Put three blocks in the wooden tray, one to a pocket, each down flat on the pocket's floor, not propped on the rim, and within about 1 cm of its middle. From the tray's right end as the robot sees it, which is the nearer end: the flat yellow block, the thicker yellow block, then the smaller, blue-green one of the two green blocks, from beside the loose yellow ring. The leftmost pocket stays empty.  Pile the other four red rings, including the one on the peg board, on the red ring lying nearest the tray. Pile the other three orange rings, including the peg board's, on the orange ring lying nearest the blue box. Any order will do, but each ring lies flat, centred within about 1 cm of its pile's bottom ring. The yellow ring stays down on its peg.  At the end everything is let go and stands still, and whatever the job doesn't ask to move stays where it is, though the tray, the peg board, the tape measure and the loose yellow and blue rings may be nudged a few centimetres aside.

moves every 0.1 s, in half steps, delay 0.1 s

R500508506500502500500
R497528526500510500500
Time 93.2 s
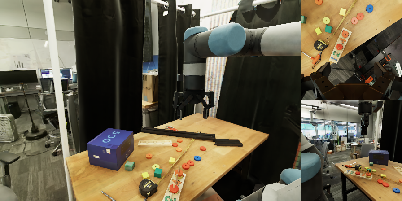C515 R539553379500600496600500503085

R493558552500520500500
R492590572502530498500
R493618584502538498500
R497638584502544498500
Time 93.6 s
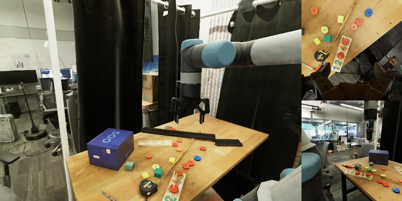C515 R538566390500600498599499487085

R504648580500548500500
R510650567500548500500
R515646553500548500500
R518634537502544498500
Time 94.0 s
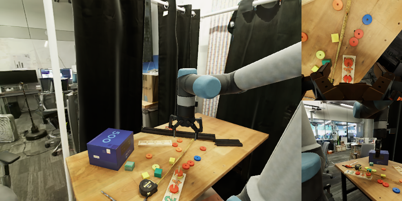C515 R539592404500600499591500459085

R519616523502538498500
R517588511500528500500
R512558503498518500500
R506528498498508500500
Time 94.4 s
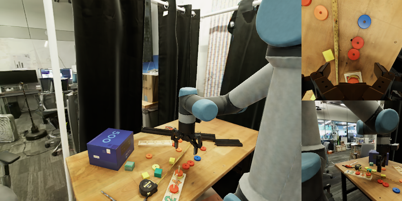C515 R542608407500600500581500442085

R502510496
R502504496
R502504496
R502504496
R502502496
R500502496
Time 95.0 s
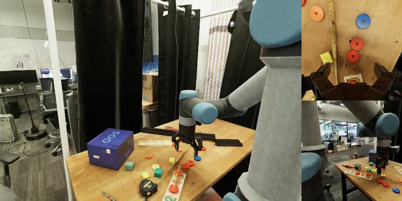C515 R542610407500600500581500441085

hold
hold
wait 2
R500510500500500500461
R500520498500500500461
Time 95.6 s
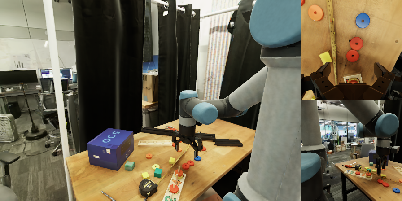C515 R542610407500600500581500441083

R500528498500500500463
R500528498500500500479
R500528498500500500494
R500528496
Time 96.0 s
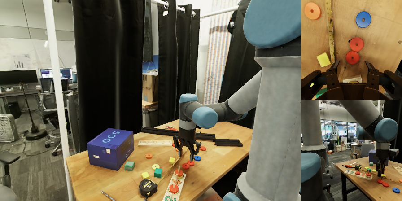C515 R542615407500600500581500441046

R500528496
R498530498
R498530498
R498530498
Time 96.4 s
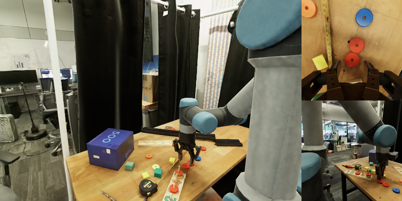C515 R542620406500600500581500441046

R500528498
R500528500
R500522498
R500516498
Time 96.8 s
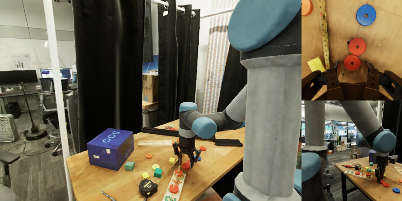C515 R542624406500600500581500441046

R500508498
R500504500
R500500500500500500466
R500498500500500500466
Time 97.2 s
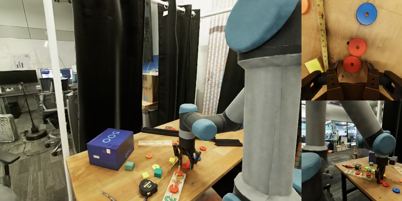C515 R542625406500600500581500441044

R500496500500500500468
R500496500500500500479
R500496502500500500479
R498496502500500500479
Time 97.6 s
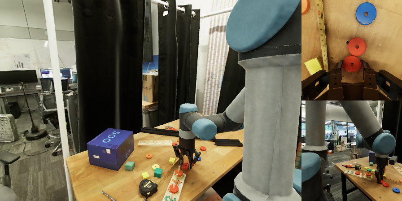C515 R542625406500600500581500441033

R498484502
R500474502
R499462520500492500490
R496458538500484500490
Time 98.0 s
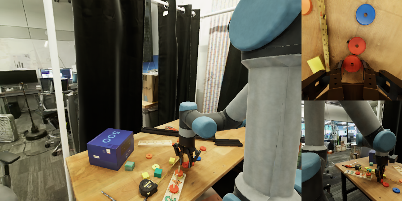C515 R542621406500600499581499442033

R495454552502476500490
R495456550502476500490
R498472532500486500490
R499486516
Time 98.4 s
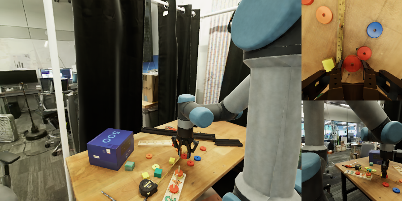C515 R541614415500600500588500453033

hold
hold
hold
R497498520
R492490566500498500490
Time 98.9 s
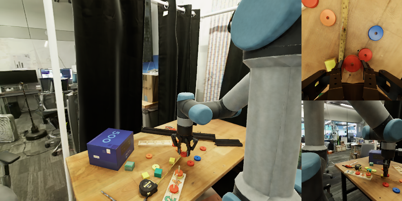C515 R541614415500600500588500453033

R485484625
R482482669500496500490
R482490679
R487496660500496500490
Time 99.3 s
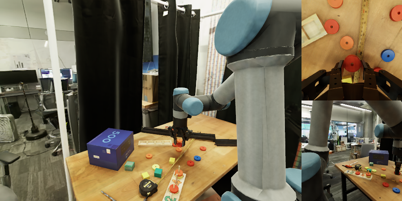C515 R538611441500600500589500454033

R492502608
R497502552
R499502512
hold
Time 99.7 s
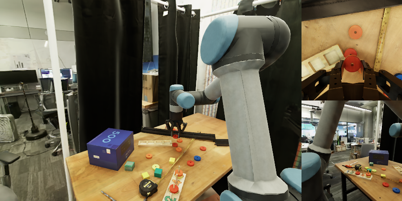C515 R537610455500600500589500455033

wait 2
R500512500
R498522500
R498530502
R496532502
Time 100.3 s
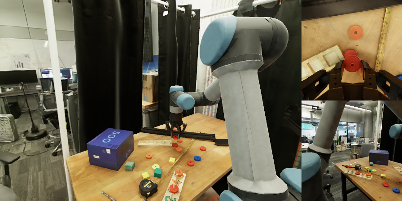C515 R537613455500600500589500455033

R496532500
R494532500
R496532498
R496532498
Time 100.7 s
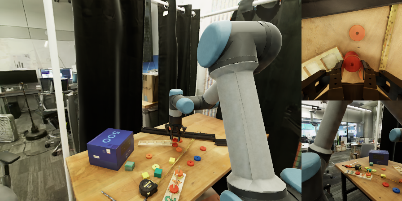C515 R536619456500600500589500455033

R498524496
R498516498
R498508498500500500519
R498506498500500500519
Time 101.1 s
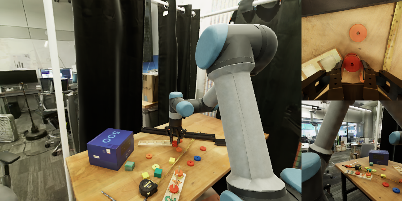C515 R536622456500600500589500455033

R498502498500500500519
R498502498500500500511
R498490498
R498478498
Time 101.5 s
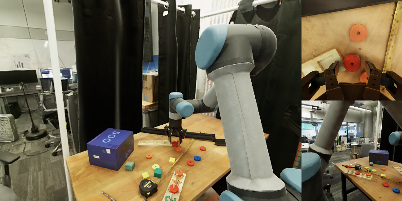C515 R536622456500600500589500455052

R510448465500482500500
R520428433500466500500
R517442441502470500500
R507472476502486500500
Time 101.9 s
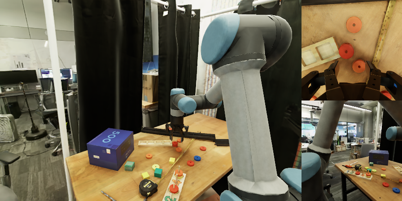C515 R539612447500600500595500469052

R500496502
hold
hold
hold
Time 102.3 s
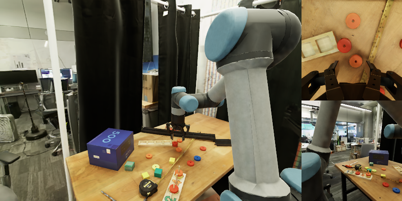C515 R539612447500600500595500470052

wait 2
R507496480
R526496431
R545498368500498500500
R558506327500496500500
R552514327
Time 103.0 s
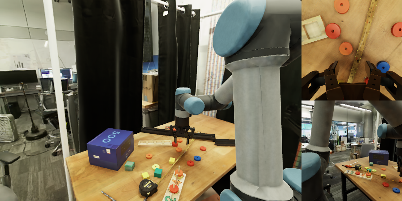C515 R545612428500600500596500471052

R537514374
R517508439
R507502486
hold
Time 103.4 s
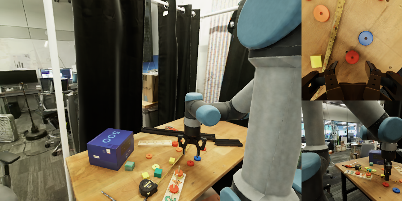C515 R549613412500600500596500471052

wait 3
R500512500
R500522498
R500532498
R500532498
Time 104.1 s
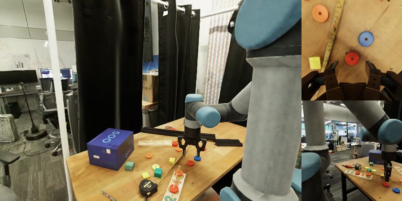C515 R550616412500600500596500471052

R500532500
R500532498
R500532498
R500532498
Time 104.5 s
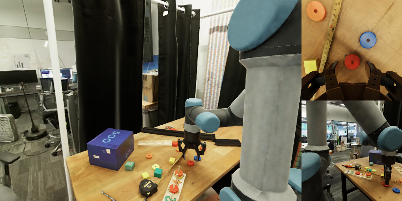C515 R550622412500600500596500471052

R500524498
R500516498
R500508498
R500504498
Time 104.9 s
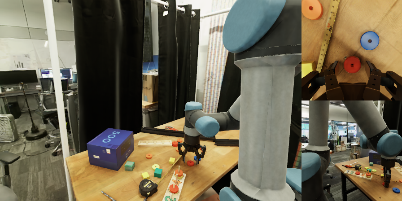C515 R550625412500600500596500471052

R500500498500498500460
R500498498500498500460
R500498498500498500462
R500496498498500500477
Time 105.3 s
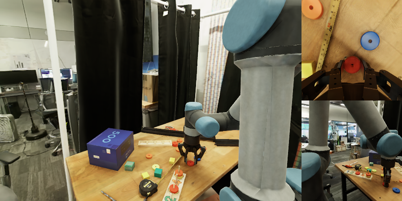C515 R550625412500600500596500472033

R500496498498500500479
R500496500500500500479
R500486500502500500479
R500474502
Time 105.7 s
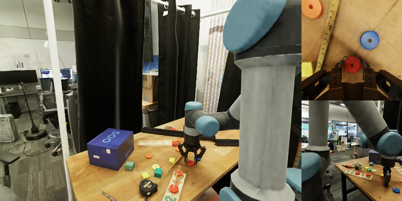C515 R550624412500600500596500472033

R490448533500484500490
R478428569500468500490
R481444561500470500490
R490474528500486500490
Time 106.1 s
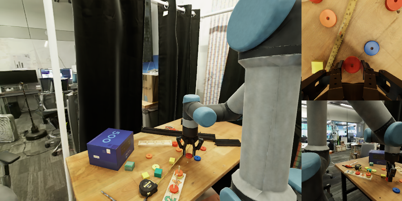C515 R547614421500600500599500486033

hold
hold
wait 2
R495496518500494500490
R483488559500480500490
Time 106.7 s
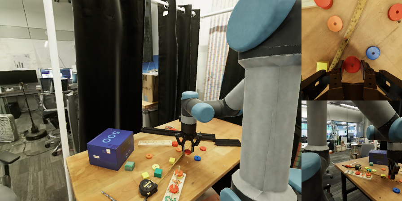C515 R547614421500600500599500487033

R468478612500460500490
R456474650500444500490
R451474658500440500490
R454482640500446500490
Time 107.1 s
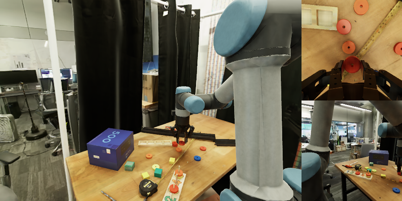C515 R540609444500600500599500516033

R467490594500462500490
R484498543500482500490
R495500510
hold
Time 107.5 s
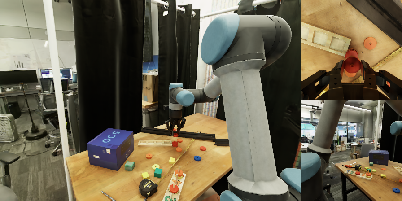C515 R536608456500600500595500532033

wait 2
R498512498
R498522498
R500530498
R500530500
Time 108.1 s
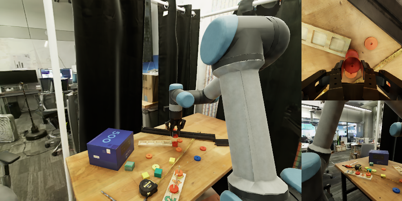C515 R536611456500600501595500532033

R500532500
R500534500
R500534498
R500532498
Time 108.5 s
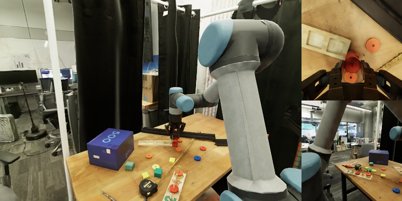C515 R536616456500600501595500532033

R500524498
R500518498
R500508498498500500519
R500504498498500500519
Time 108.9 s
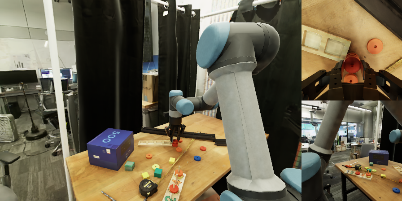C515 R536619456500600500595500532033

R500502498500500500519
R500502498500500500511
R500490498
R500476500
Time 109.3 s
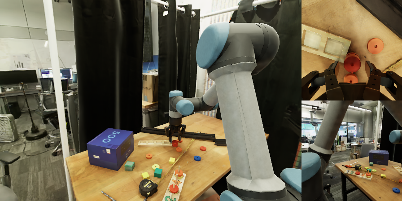C515 R536619456501600500595500532052

R535448490500482500500
R567428482502466502500
R561442483502470502500
R526472493502488500500
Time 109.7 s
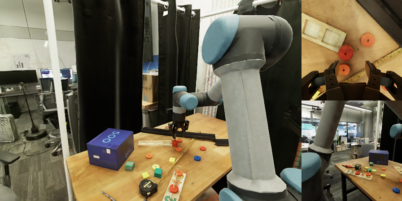C515 R545609454500600500589500546052

hold
hold
hold
hold
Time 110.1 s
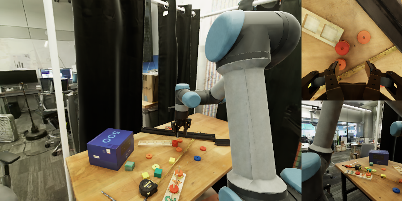C515 R545609454500600500589500546052

R506500500500498500500
R520502499500492500500
R542504494500484500500
R563506489500476500500
R577508484500470500500
R585512481500466500500
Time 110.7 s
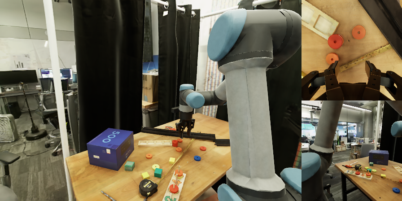C515 R554610452500600500582500557052

R588512475500464500500
R586512473500464500500
R578510472500466500500
R568510474500470500500
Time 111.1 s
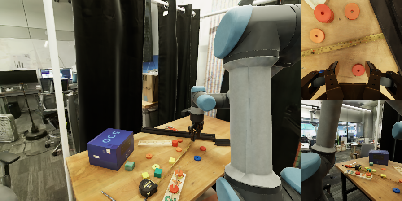C515 R569613448500600500568500574052

R553508479500476500500
R535506486502486500500
R516502493502494500500
R504500496
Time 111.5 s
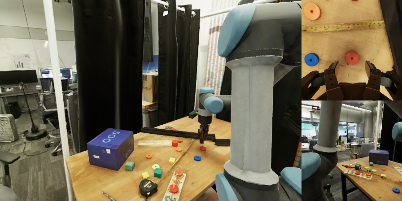C515 R576614445500600500559500580052

hold
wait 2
R500510500
R500522500
R500532500
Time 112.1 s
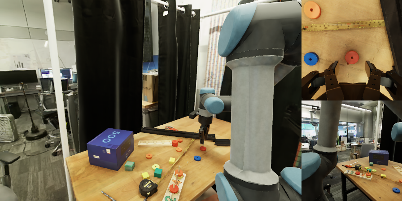C515 R576615445500600501559499581052

R498534500
R498534500
R498534500
R500534498
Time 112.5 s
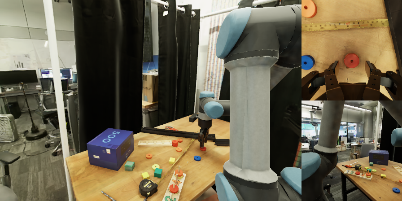C515 R576620445500600501559499581052

R500534498
R500526498
R498518498
R498510498
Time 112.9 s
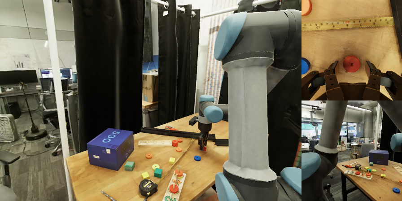C515 R576624445500600501559499581052

R500508498
R500502498498500500460
R500500498498500500460
R498498500498500500463
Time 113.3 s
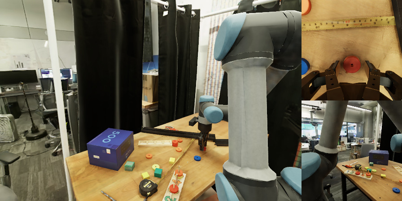C515 R576625444500600500559500581035

R500498500500500500478
R500498500500500500479
R500498500500500500479
R500488502500500500479
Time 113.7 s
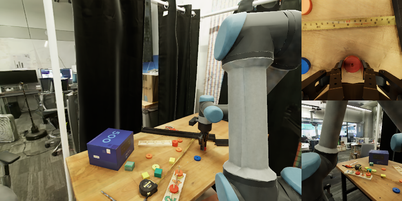C515 R576625444500600500559500581033

R500476502
R465448512500484500490
R431428520500466500490
R439444519500470500490
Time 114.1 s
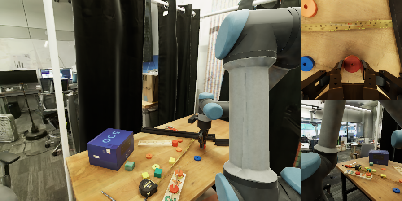C515 R569616446500600500549500587033

R473474509500486500490
hold
hold
hold
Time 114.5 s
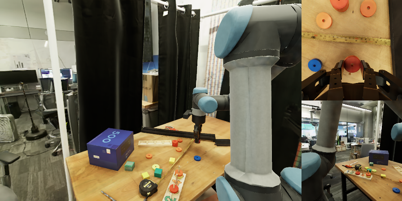C515 R568614447500600500547500588033

hold
R463490516500490500490
R381466545500466500490
R298444563500446500490
R301448549500448500490
R387474520500472500490
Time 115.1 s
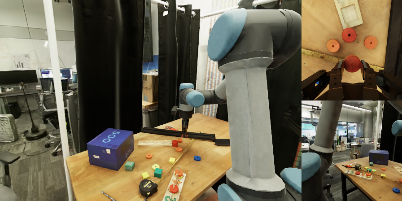C515 R541606456500600500523500597033

R468496504500492500490
hold
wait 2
R500514500
R500524500
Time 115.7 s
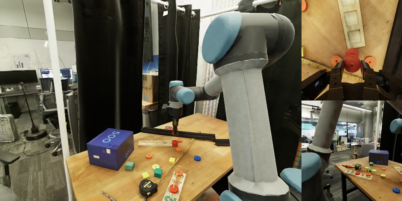C515 R536605456500600500520500598033

R500532500
R500532498
R500532498
R500532498
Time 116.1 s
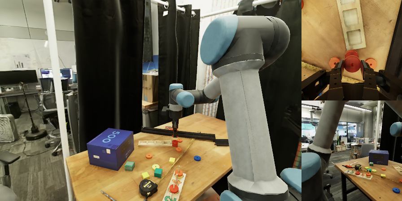C515 R536611456500600500520500598033

R500532498
R500534498
R500526498
R500518498
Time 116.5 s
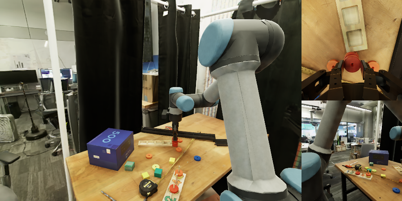C515 R536616456500600500520500598033

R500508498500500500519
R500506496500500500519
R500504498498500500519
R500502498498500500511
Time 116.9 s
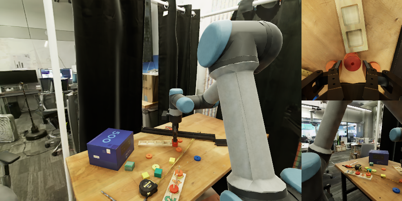C515 R536616456500600500520500598052

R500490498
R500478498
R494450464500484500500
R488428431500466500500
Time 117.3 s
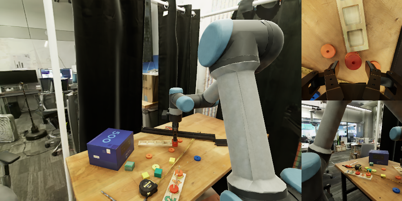C515 R536613455500600500518500598052

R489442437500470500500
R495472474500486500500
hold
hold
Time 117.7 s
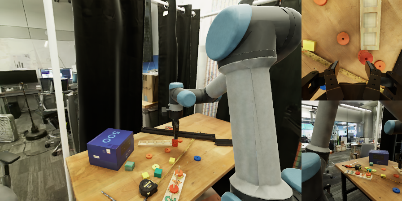C515 R535606447500600500505500600052

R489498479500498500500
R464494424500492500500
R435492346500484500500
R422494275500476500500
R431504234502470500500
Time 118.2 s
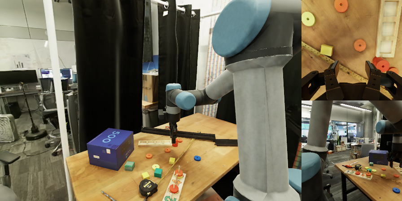C515 R526606425500600499497501600052

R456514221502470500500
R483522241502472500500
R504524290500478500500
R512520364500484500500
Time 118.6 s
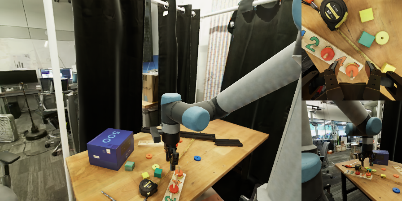C515 R521609378500600500479500598052

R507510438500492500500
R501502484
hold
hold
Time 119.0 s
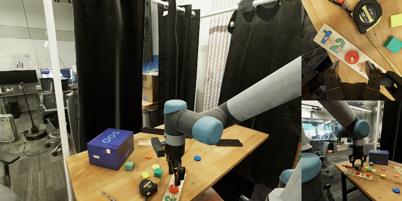C515 R522611370500600500476500597052

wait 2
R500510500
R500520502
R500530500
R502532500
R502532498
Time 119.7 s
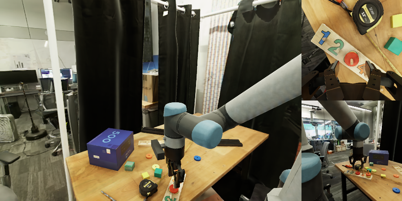C515 R521615371500600500476500597052

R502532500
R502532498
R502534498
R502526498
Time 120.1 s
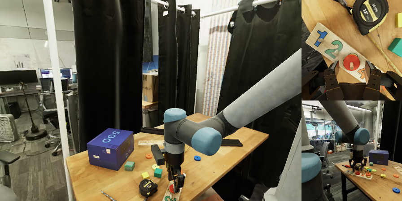C515 R522620371500600500476500597052

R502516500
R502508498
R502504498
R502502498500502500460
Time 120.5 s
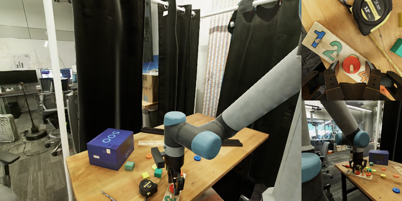C515 R521622371500600500476500597052

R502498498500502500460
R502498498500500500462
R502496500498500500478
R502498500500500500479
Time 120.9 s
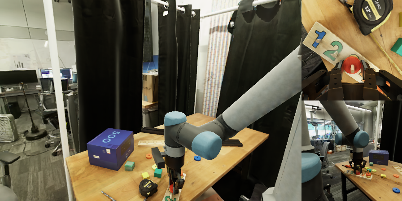C515 R522622370500600500476500597033

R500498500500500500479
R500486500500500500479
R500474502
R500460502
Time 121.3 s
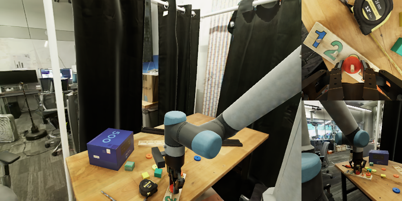C515 R522619370500600500476500597033

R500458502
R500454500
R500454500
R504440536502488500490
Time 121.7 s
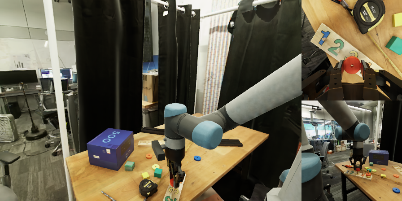C515 R522612370500600500476501597033

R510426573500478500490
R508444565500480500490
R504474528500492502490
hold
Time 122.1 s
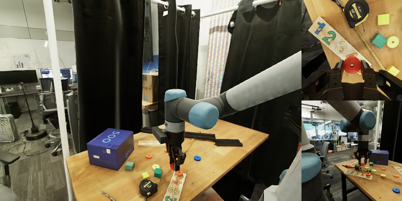C515 R523603379500600500467501594033

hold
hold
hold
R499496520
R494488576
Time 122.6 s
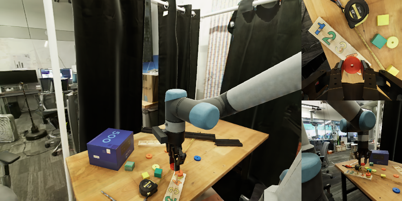C515 R523603380500600500467500594033

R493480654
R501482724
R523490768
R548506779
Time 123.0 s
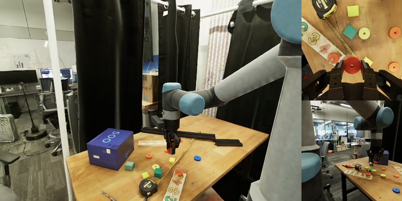C515 R523599414500600500467500594033

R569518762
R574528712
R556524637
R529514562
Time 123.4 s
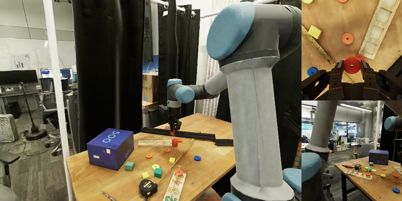C515 R535603454500600500467500594033

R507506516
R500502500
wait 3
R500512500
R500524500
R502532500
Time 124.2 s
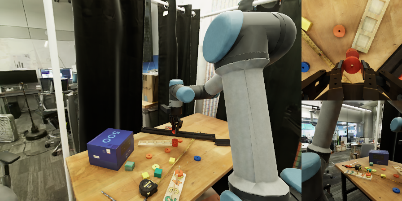C515 R536605456500600500467500594033

R502532500
R502532500
R500534500
R500534498
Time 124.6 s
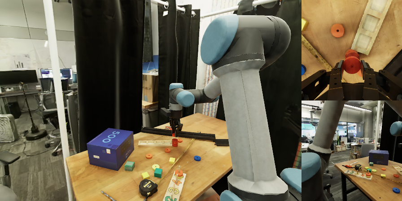C515 R536610456500600500467500594033

R500534498
R500526498
R500518498
R500508498500500500519
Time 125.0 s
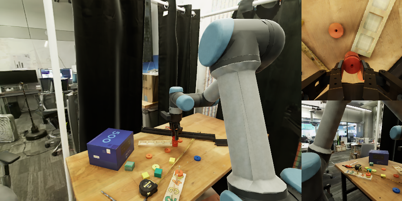C515 R536614456500600500467500594033

R500506498500500500519
R500504498500500500519
R500504498500500500511
R500492498
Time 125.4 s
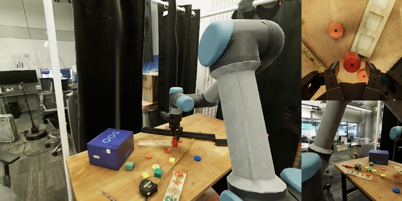C515 R536615456500600500467500594052

R500478498
R480450471500488500500
R459428444500474500500
R463442450500478500500
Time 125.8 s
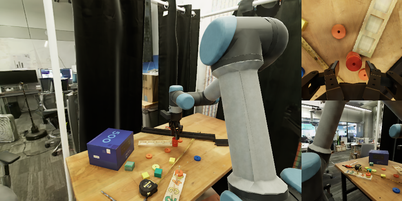C515 R533608452500600500461500592052

R483472477500490500500
hold
hold
hold
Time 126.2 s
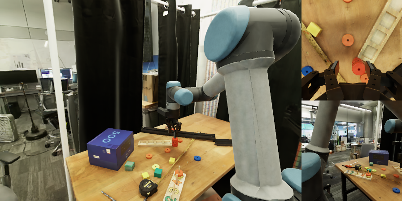C515 R531605449500600500457500590052

R475502479
R416512421
R349526341
R315534271
R377524335
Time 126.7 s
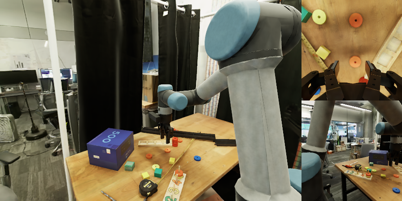C515 R510609426500600499457500590052

R397522328
R419522335
R422522327
R467508416
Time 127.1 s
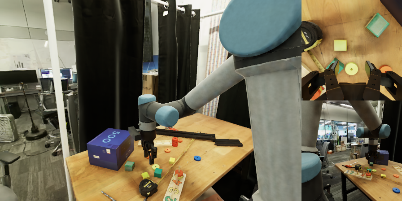C515 R493613394500600499457500590052

R491500479
hold
hold
hold
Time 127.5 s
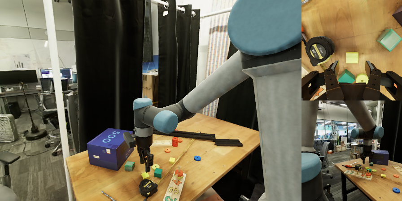C515 R492614392500600500457500590052

R500510500
R500520500
R502530500
R502532500
R502534500
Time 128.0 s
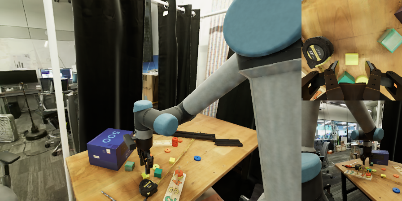C515 R492617392499600500457500590052

R502534500
R502534500
R502534498
R502524500
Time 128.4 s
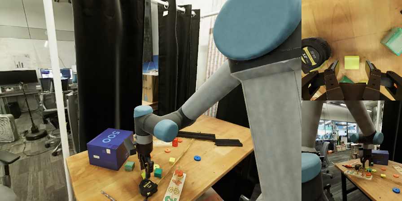C515 R492623392499600500457500590052

R502516500
R502508500
R502506500
R502502500500498498460
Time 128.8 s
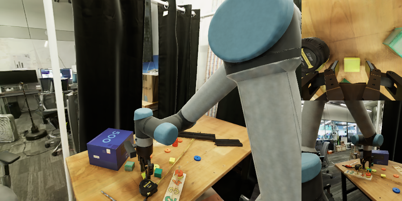C515 R492625392499600500457500590052

R502500500500498498460
R502498500500500500462
R500498500500500500478
R500498500500500500483
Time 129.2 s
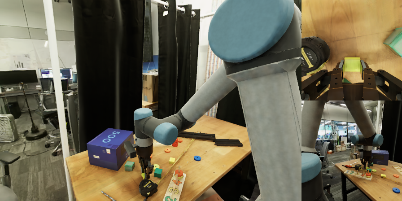C515 R492624392500600500457500590029

R500498500500500500483
R500486500500500500483
R500474500
R514446533500516500490
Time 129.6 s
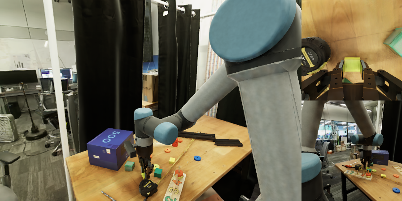C515 R492623392500600500457500590029

R528428566500534500490
R541414592500548500490
R541414592500548500490
R527444560502530500490
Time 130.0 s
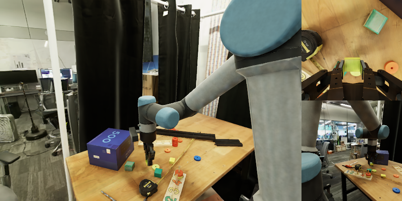C515 R498610404500600499479501598029

R510472529502514500490
hold
R500496502
hold
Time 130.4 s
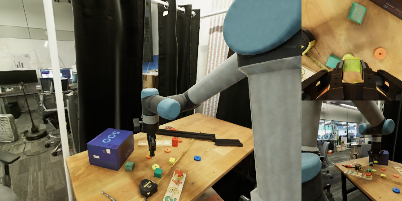C515 R500606408500600500485500599029

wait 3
R508500533
R530502614500508500490
R570510710500518500490
R613520769500524500490
R588518681500516500490
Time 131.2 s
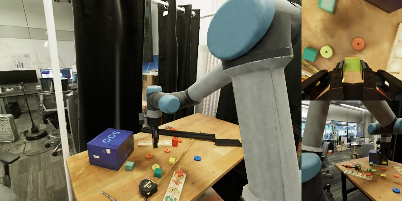C515 R510607438500600500494500600029

R592520651498514500490
R571518600498510500490
R561516588498508500490
R517508521
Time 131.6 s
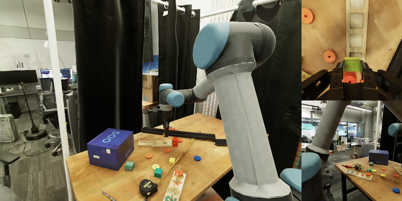C515 R524610461500600500501500600029

hold
R498504500
R498504500
hold
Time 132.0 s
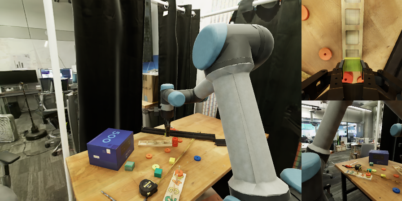C515 R524610461500600500501500600029

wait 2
R500512498
R500522498
R500530498
R500530500
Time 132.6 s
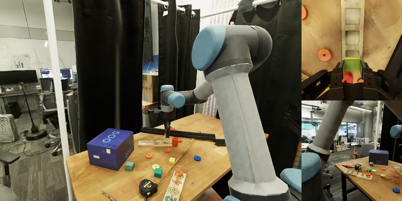C515 R524613461500600500501500600029

R500532498
R500532498500502500490
R500532496
R500532498
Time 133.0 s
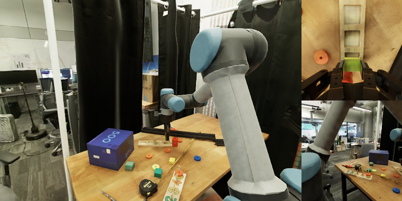C515 R524618461500600500501500600029

R500526498
R500520498
R500510496500500500517
R502506496500500500517
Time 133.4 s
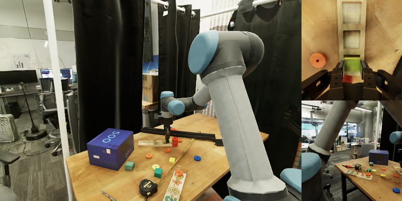C515 R524622461500600500501500600029

R500502496500500500517
R500500498500500500509
R500488498
R502476498
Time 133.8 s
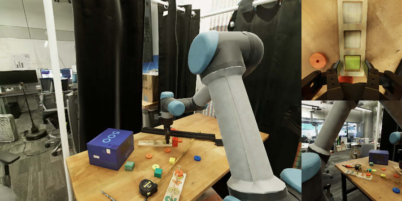C515 R524622460500600500501500600046

R500448464500518500500
R500428430500534500500
R499442438500530500500
R499472474502512500500
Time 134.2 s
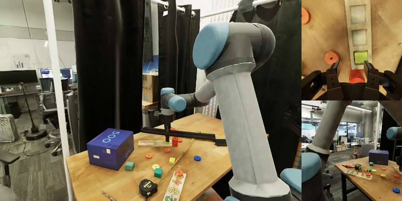C515 R524612451500600500516500599046

hold
hold
hold
hold
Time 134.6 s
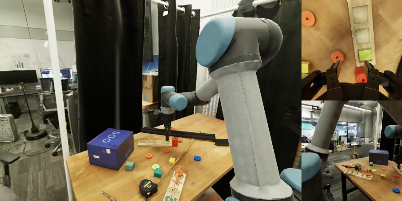C515 R524612452500600500516500599046

R499498478500502500500
R496496430500508500500
R493498367500512500500
R496500329500516500500
R502506330500516500500
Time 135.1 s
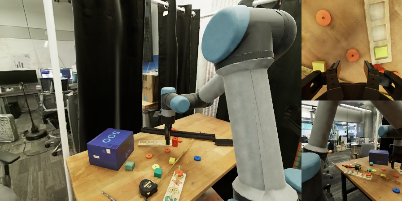C515 R523612433500600500522500598046

R505506378500512500500
R503504440
R501500486
hold
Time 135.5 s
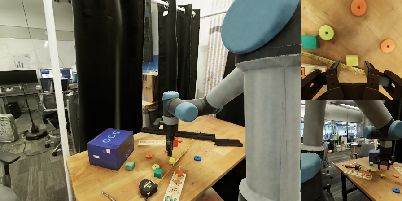C515 R524613417500600499527500596046

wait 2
R500510502
R500520502
R500530500
R500532500
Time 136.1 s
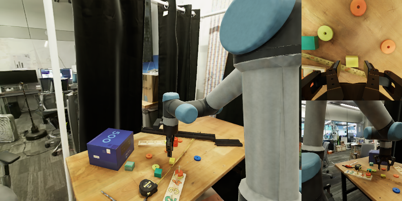C515 R524615417500600500527500596046

R500534500
R500534500
R500534498
R500536498
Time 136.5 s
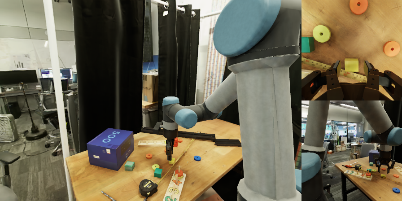C515 R524620418500600500527500596046

R500528498
R502520498
R508508494
R516506493
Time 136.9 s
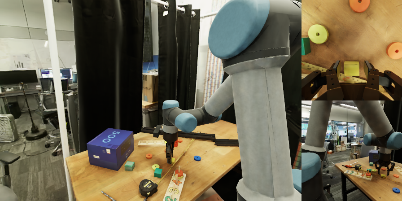C515 R524624417500600500527500596046

R514502495
R508502498
R502500500500502500466
R502498500500502500466
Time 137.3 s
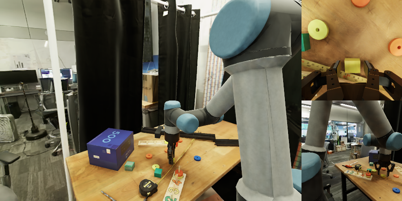C515 R526624417500600500527500596044

R502496500500500500468
R502496500500500500482
R500496502500500500483
R500498502500502500483
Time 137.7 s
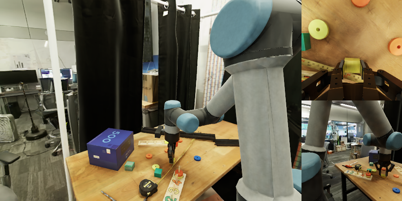C515 R526623417500600500527500596029

R500486502
R502476500
R493454526500484500490
R483444551500470500490
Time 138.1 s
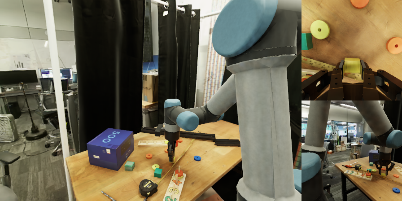C515 R526620417500600500526500597029

R476434573500458500490
R476438571500458500490
R485462545500472500490
R495484522500488500490
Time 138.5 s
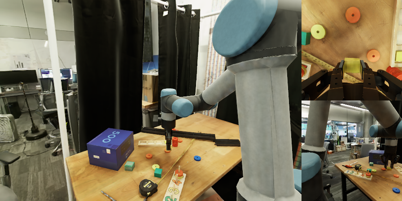C515 R521609429500600500501500600029

hold
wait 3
R493500520
R476500569
R457500626
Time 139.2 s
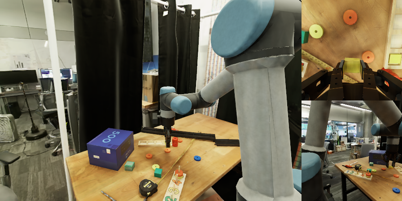C515 R520609433500600500501500600029

R445506659
R449512651
R464514608
R483510551
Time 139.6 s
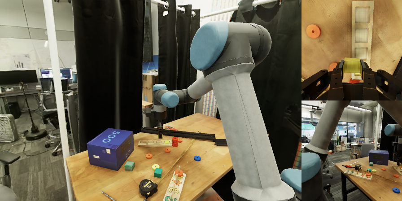C515 R511610459500600500501500600029

R495504512
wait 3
R500510498
R500520498
R500528498
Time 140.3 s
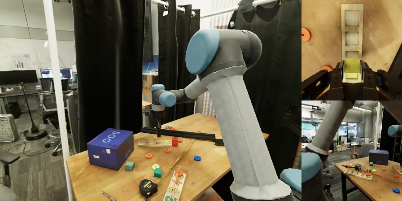C515 R511611461500600500501500600029

R500528498
R500528498
R500528498
R500530498
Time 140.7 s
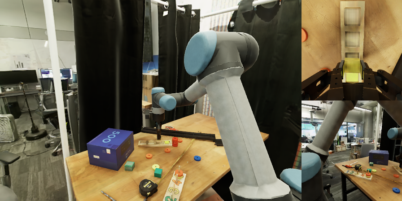C515 R511616461500600500501500600029

R500530498
R500526498
R500520498
R500516498
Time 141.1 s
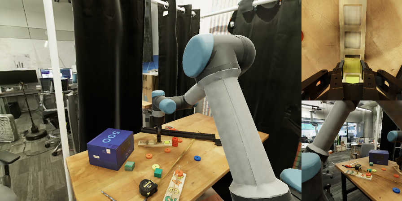C515 R511620461500600500501500600029

R500516500
R500510500500500500517
R500506500500500500517
R500502498500500500517
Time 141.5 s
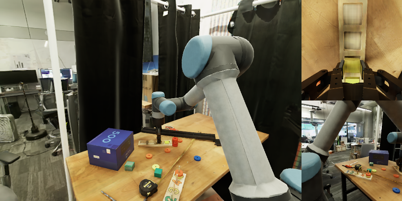C515 R511622461500600500501500600037

R500500498500500500509
R500490498
R500476500
R498448466500518500506
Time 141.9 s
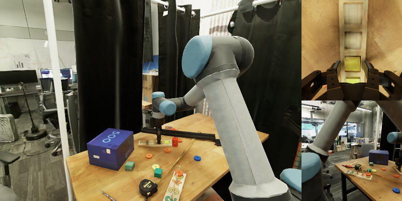C515 R511621460500600500501500600046

R494426432500534500506
R495442438502530500506
R496472472502512500500
hold
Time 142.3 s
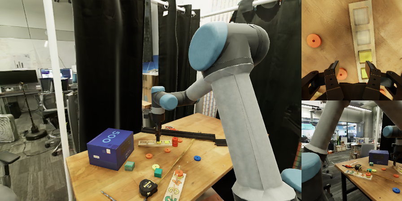C515 R511612452500600500516500599052

hold
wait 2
R493496476500502500500
R481492411500506500500
R470488328500512500500
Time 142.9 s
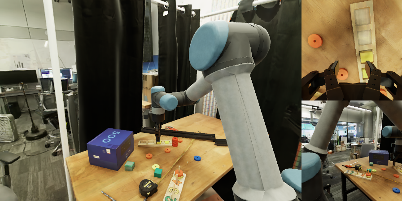C515 R509611447500600500517500599052

R471490262500514500500
R486496245500516502500
R503504270500514502500
R509506342502510502500
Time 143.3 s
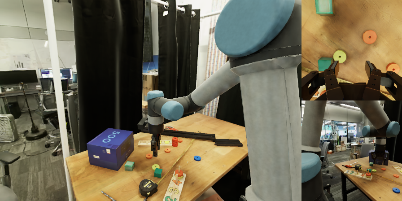C515 R507611404500600499526501597052

R506504426
R501502482
hold
hold
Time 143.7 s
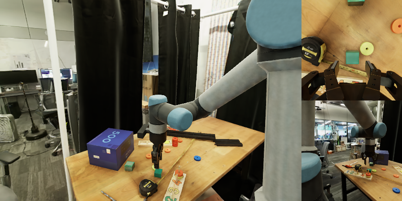C515 R507611395500600500528500596052

hold
R500512500
R502522500
R502530500
R502532500
R500532500
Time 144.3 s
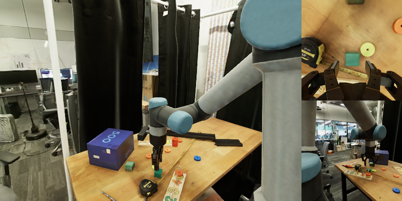C515 R507615395499600501528500596052

R500534500
R502532500
R502534500
R502524498
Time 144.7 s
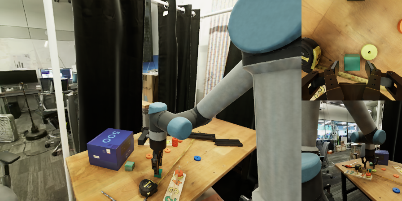C515 R507621395499600501528500596052

R500516498
R502508498
R500506500
R502502500498500498460
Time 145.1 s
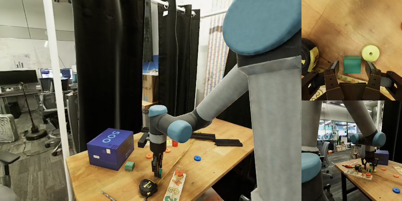C515 R507623395499600501528500596052

R500498500498500498460
R500496500500500500462
R500496500500500500477
R500498500500500500481
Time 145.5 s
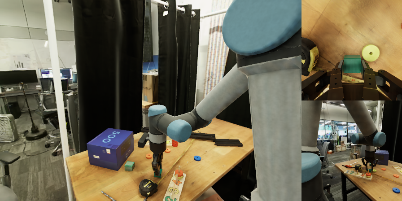C515 R507622395500600500528500596032

R500498500500500500481
R500486500500500500481
R500474500
R496448536500516500490
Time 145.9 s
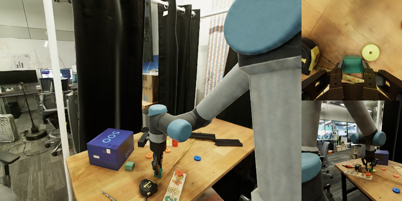C515 R507620395500600500528500596032

R490430572500532500490
R490444566502530500490
R496474528500514500490
hold
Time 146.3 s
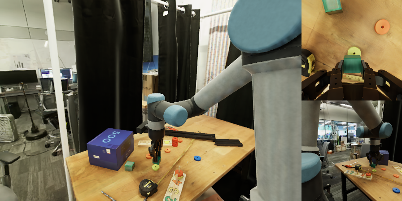C515 R506612403500600500541500591032

hold
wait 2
R498498508500502500490
R495496522500512500490
R488494543500524500490
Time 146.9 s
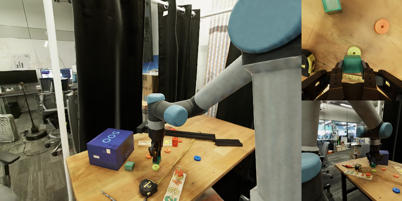C515 R506611405500600500543500590032

R484494565500538500490
R481494583500548500490
R481494597500556500490
R480494609500562500490
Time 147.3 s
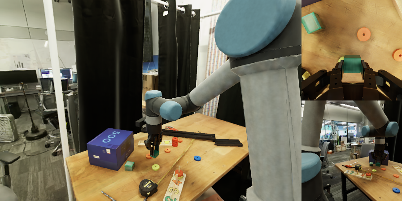C515 R503609418500600500566500575032

R482496615500566500490
R485500619498568500490
R489502618498568500490
R492504612498566500490
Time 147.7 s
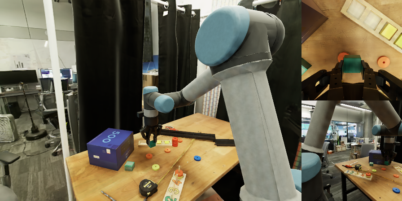C515 R500608439500600500590500543032

R494506602500562500490
R499508590500556500490
R502510576498546500490
R503508558498536500490
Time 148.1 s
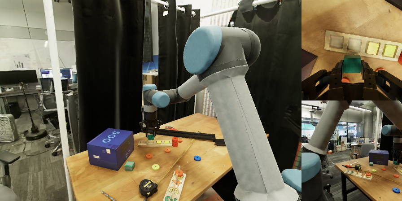C515 R499609456500600501600500508032

R502508536498522500490
R501506516500510498490
R502506504
R500504500
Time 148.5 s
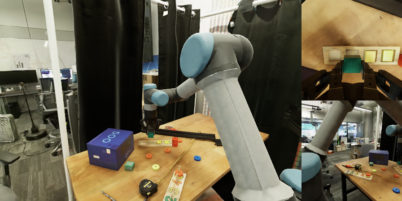C515 R499609461500600501600500499032

R500506498
R500506498
hold
hold
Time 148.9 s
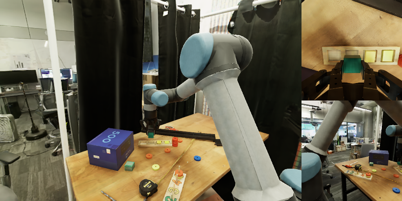C515 R499609461500600500600500499032

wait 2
R500510500
R500518500
R500524500
R500524500
R500526500
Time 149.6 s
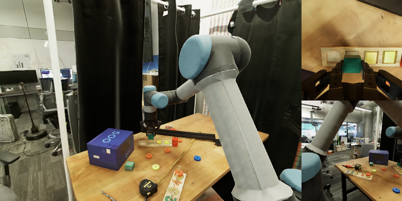C515 R499613461500600500600500499032

R500526500
R500526498
R502526498
R502522498
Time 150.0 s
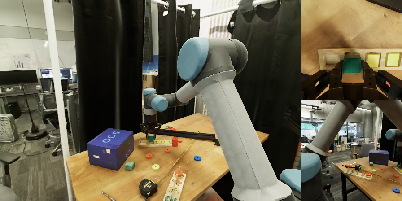C515 R499617461500600500600500499032

R500516500
R500512500
R500512500
R500510500
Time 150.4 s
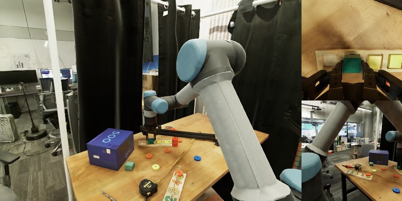C515 R499620461500600500600500499032

R500510500
R500506498500498500514
R500504498500498500514
R500502498500500500514
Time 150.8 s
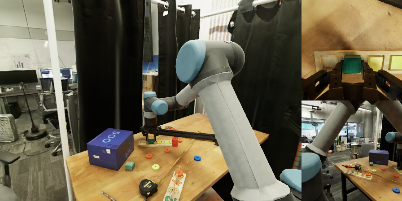C515 R499621461500600500600500499039

R500500500500500500507
R500488500
R500476500
R536448506500502500506
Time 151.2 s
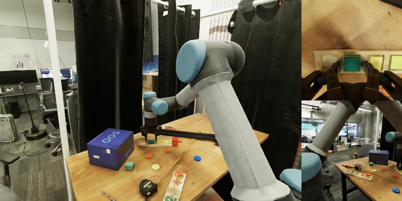C515 R499620460501600500600499499046

R569426514500504502506
R561440513500504502506
R528470508
R500496500
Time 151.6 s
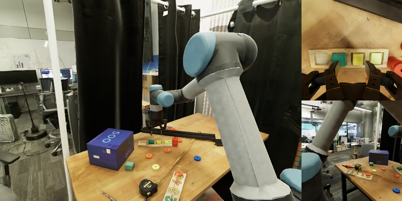C515 R508611462500600499600500498052

R502496500
R500496500
R500496502
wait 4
R549502515
R654512539
R750520548
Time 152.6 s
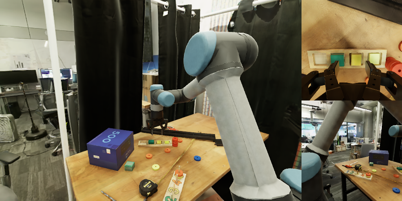C515 R516611465500600499600500498052

R737520533
R631510513
R538502502
hold
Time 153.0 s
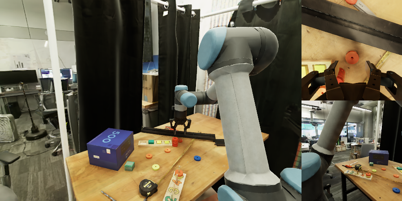C515 R546614469500600499600500497052

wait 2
R500512500
R500522500
R500532500
R500534498
R500536498
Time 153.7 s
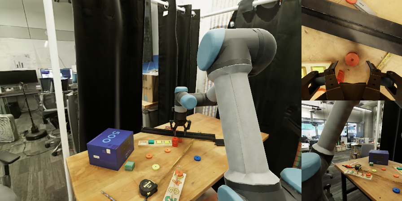C515 R546617469500600500600500497052

R500536498
R500536498
R500536496
R500528496
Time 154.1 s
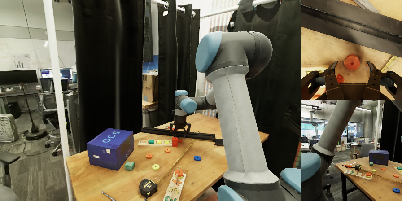C515 R546623469500600500600500497052

R500520498
R500512498
R500510498
R500504498500500500460
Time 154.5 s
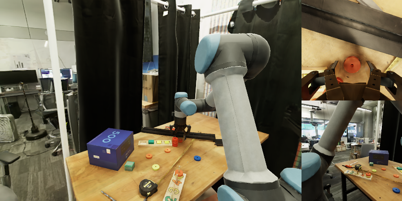C515 R546625469500600500600500497052

R500502498500500500460
R500500498500500500462
R500498500500500498477
R500498500500500500479
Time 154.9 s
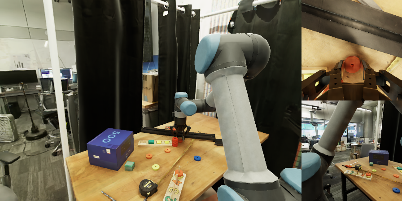C515 R546625469500600500600500497033

R500498500500500500479
R498486500500500500479
R500474500
R500460500
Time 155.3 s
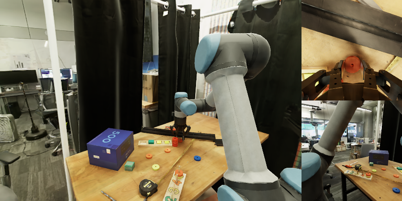C515 R546623469500600500600500497033

R500456500
R500452502
R500452502
R479444487
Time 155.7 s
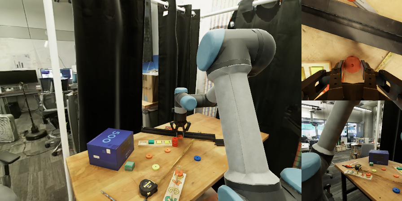C515 R546616468500600500600500497033

R458438470
R442432457
R442434455
R462456470
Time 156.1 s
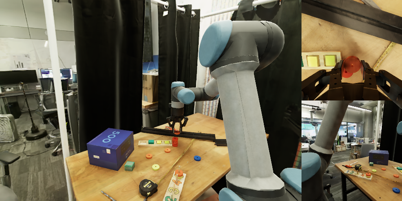C515 R538605462500600500600500497033

R483480487
hold
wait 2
R473502486
R409516445
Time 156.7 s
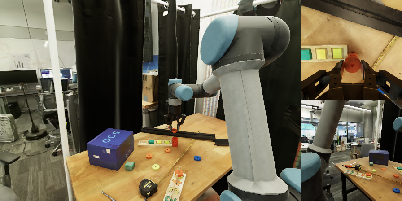C515 R535602460500600500600500497033

R334530389
R295540342
R311538333
R371530371
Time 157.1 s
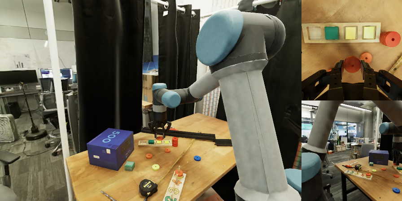C515 R504608437500600500600500497033

R440516435
R485506481
hold
R502504498
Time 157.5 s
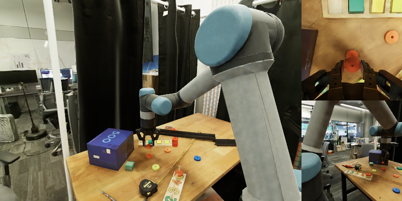C515 R496610429500600500600500497033

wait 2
R500512498
R500524498
R500532498
R500532498
R500532498
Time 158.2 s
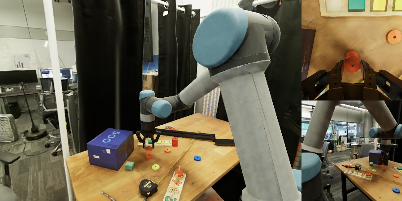C515 R496614429500600500600500497033

R500534498
R500534498
R500534498
R500526498
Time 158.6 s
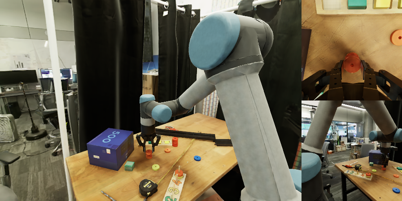C515 R496619429500600500600500497033

R500518498
R500508498500500500519
R500504498500500500519
R500502498500500500519
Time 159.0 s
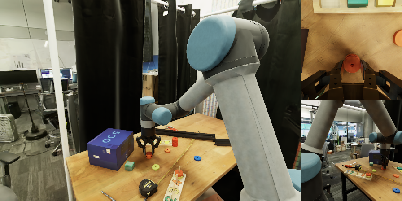C515 R496621429500600500600500497041

R500502498498500500511
R500490498
R500478500
R523448475
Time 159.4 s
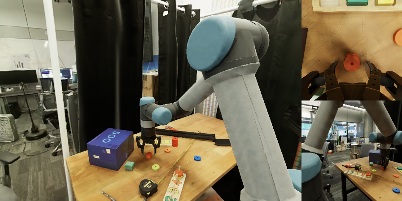C515 R496620428500600499600500497052

R545428448
R541442454
R517472481
hold
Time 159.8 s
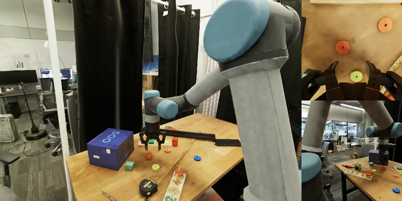C515 R502611421500600500600500497052

hold
R515494489
R549482455
R593472407
R624472367
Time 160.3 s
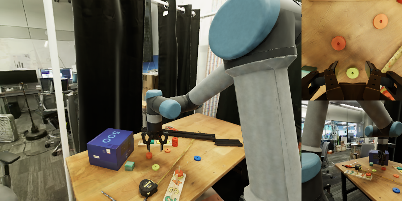C515 R509609414500600499600500497052

R629484351
R610500364
R573506406
R533506456
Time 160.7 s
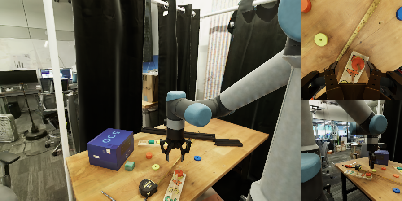C515 R530608390500600499600500497052

R507500488
hold
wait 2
R500512500
R500522500
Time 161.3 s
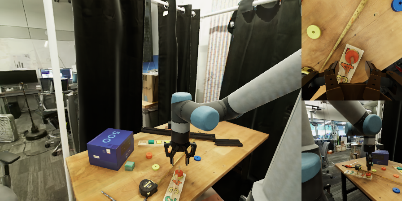C515 R530608389500600500600500497052

R500532500
R500530500
R500532500
R500532500
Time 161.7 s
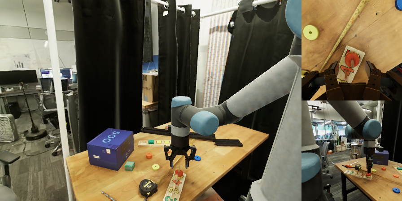C515 R530613389500600500600500497052

R500534498
R500534498
R500524498
R500516498
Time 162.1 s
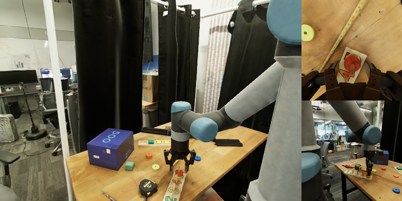C515 R530619389500600500600500497052

R500508498
R500506498
R500502498500500500460
R500498498500500500460
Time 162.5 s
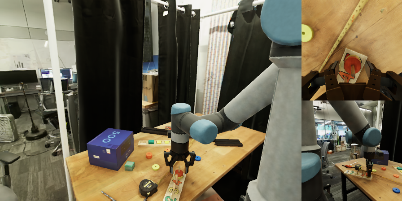C515 R530619389500600500600500497050

R500498498500500500462
R500496498500500500477
R500498498500500500479
R500498498500500500479
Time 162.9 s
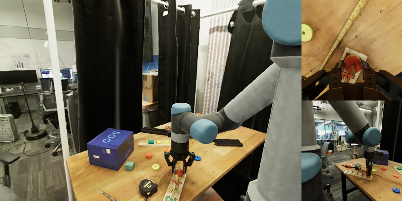C515 R530619389500600500600500497033

R500488498500500500479
R500476498
R500462500
R500456502
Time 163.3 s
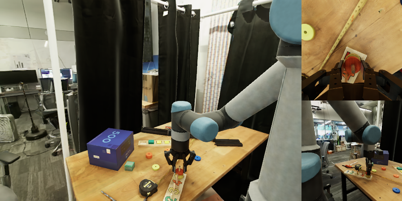C515 R530614389500600500600500497033

R500454502
R500454502
R476440529500482500490
R453424555500466500490
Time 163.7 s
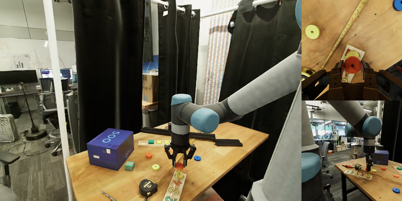C515 R530607389500600500600500499033

R457444550500470500490
R481476521500486500490
hold
hold
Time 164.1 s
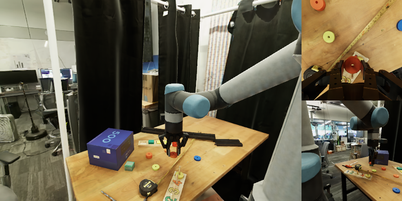C515 R525600396500600500599500512033

hold
R489500515500498500490
R459500556500490500490
R418506606500478500490
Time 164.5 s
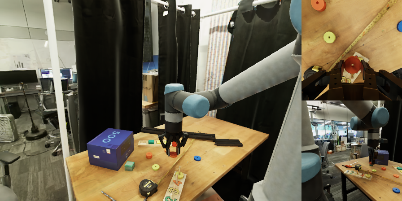C515 R522600398500600500599500514033

R382520642500470500490
R369538649500468500490
R381548630500472500490
R417542585500480500490
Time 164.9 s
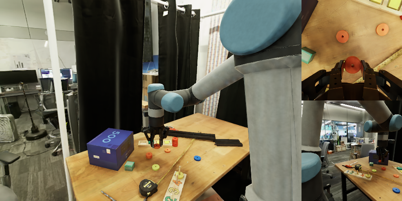C515 R501605424500600500595500532033

R460522538500490500490
R489508509
hold
hold
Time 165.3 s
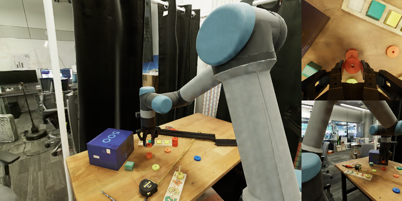C515 R496608428500600500593500536033

hold
R500512500
R500522500
R500530500
R500532500
R500534498
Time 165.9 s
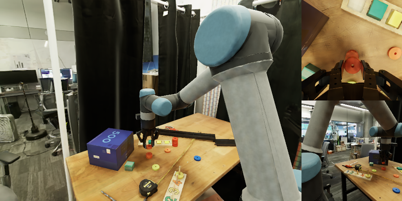C515 R496612429500600500593500536033

R500534498
R500532498
R500532498
R500526498
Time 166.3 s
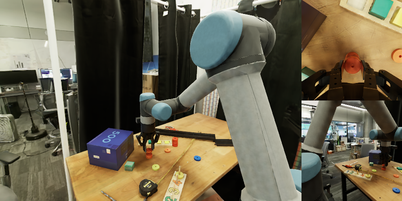C515 R496617429500600500593500536033

R500518496
R500508498500500500519
R502506496500500500519
R502504498500500500519
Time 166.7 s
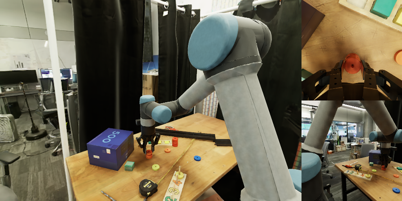C515 R496619429500600500593500536041

R502504496500500500511
R500490498
R500478498
R531448516500482500494
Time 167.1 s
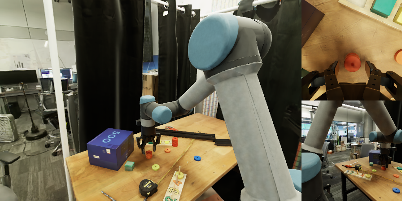C515 R496618428500600500593500536052

R564428532500466500494
R556442529500470500495
R525472513500488500500
R500496502
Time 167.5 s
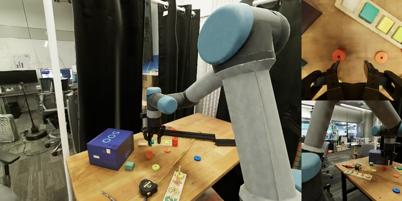C515 R504609432500600500587500550046

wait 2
R512500509500496500500
R539508522500486500500
R574516540500472500500
R595522547500464500500
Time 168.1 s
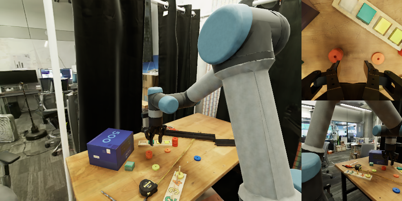C515 R510611436500600500583500556046

R596522543500466500500
R571516528500476500500
R535508512500488500500
R510502503
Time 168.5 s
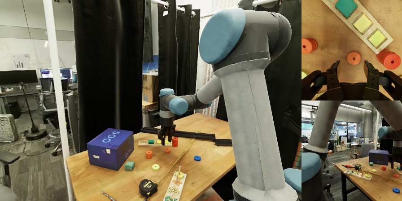C515 R523614442500600500572500569046

hold
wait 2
R502510500
R502522500
R502530500
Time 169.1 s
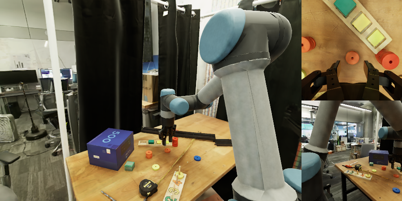C515 R523615442500600500572500569046

R500532500
R500534500
R500536498
R502536498
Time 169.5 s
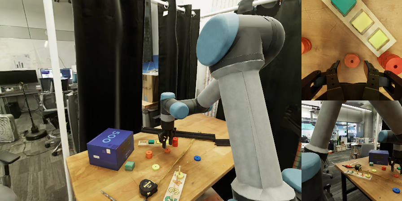C515 R523620442500600500572500569046

R502534498
R500526498
R500518498
R500510498
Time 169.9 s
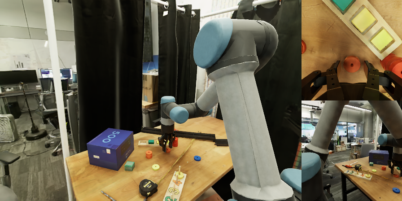C515 R523624442500600500572500569046

R500508498
R500504498500500500466
R500502498500500500466
R500500498500500500468
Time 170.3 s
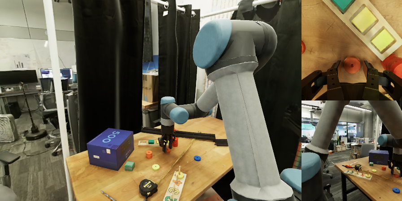C515 R523625442500600500572500569033

R500498498500500500479
R500496498500500500479
R500496498500500500479
R500486500
R500474500
R473456488
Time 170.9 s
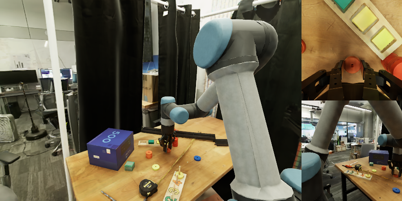C515 R523623441500600500572500569033

R445444475
R424438466
R424438466
R424438466
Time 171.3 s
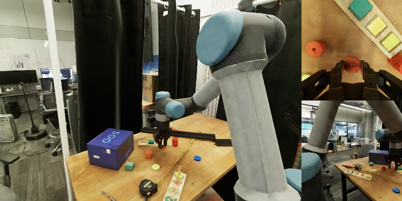C515 R513614436500600500572500569033

R422438466
R424438466
R422438466
R451458477
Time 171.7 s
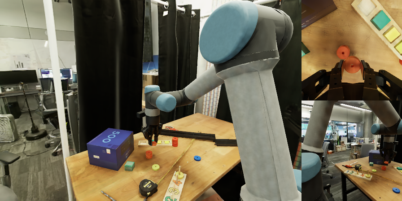C515 R499604430500600500572500569033

R476478491
R500494502
R498494502
R498494502
R500494502
R500496502
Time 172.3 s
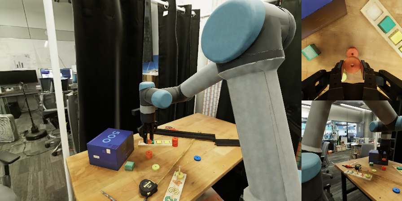C515 R496602428500600500572500569033

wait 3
R500508500
R500518500
R500528500
R500532498
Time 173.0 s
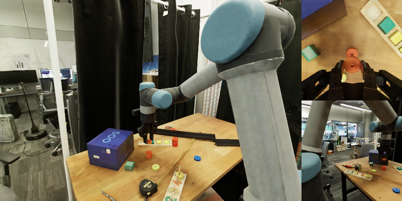C515 R496603429500600501572500569033

R500532498
R500534498
R500534498
R500534498
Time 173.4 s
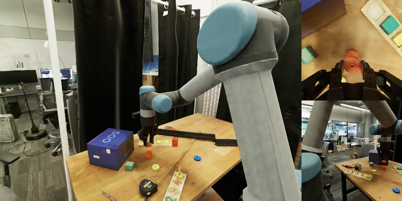C515 R496608429500600501572500569033

R502534496
R502534496
R502536496
R500534498
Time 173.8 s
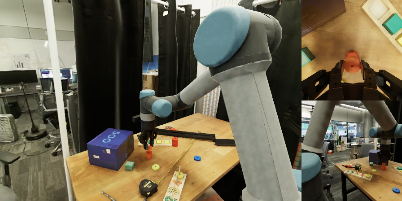C515 R496613429500600501572500569033

R500528498
R500520496
R502512496498500498519
R502510496498500498519
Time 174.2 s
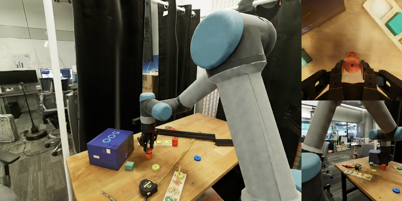C515 R496616429500600501572500569033

R502506498498500500519
R500506498500500500511
R500494498
R500480498
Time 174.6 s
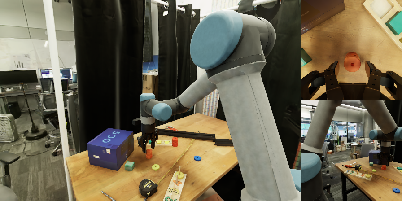C515 R496616429500600500572500569052

R500436498498500500533
R500402500500500500533
R498374502500500502531
R500374502502500502519
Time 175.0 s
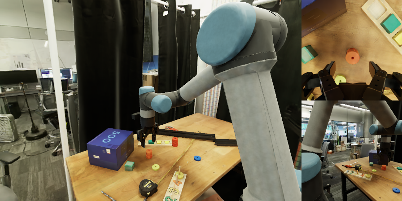C515 R496602428501600500572500569078

R498418502500500502507
R500462502
hold
hold
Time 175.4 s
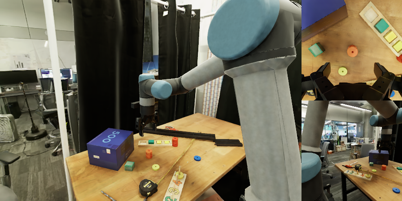C515 R496592428500600500572500569085

hold
hold
hold
hold
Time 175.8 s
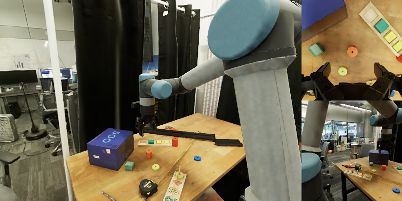C515 R496592428500600500572500569085

hold
hold
hold
hold
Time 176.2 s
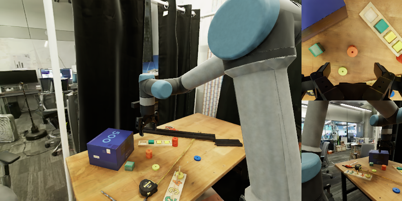C515 R496592429500600500572500569085

hold
hold
hold
hold
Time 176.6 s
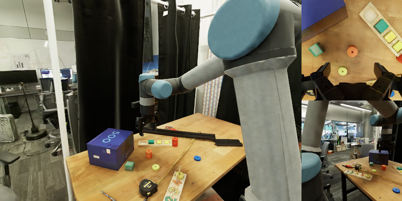C515 R496592429500600500572500569085

done
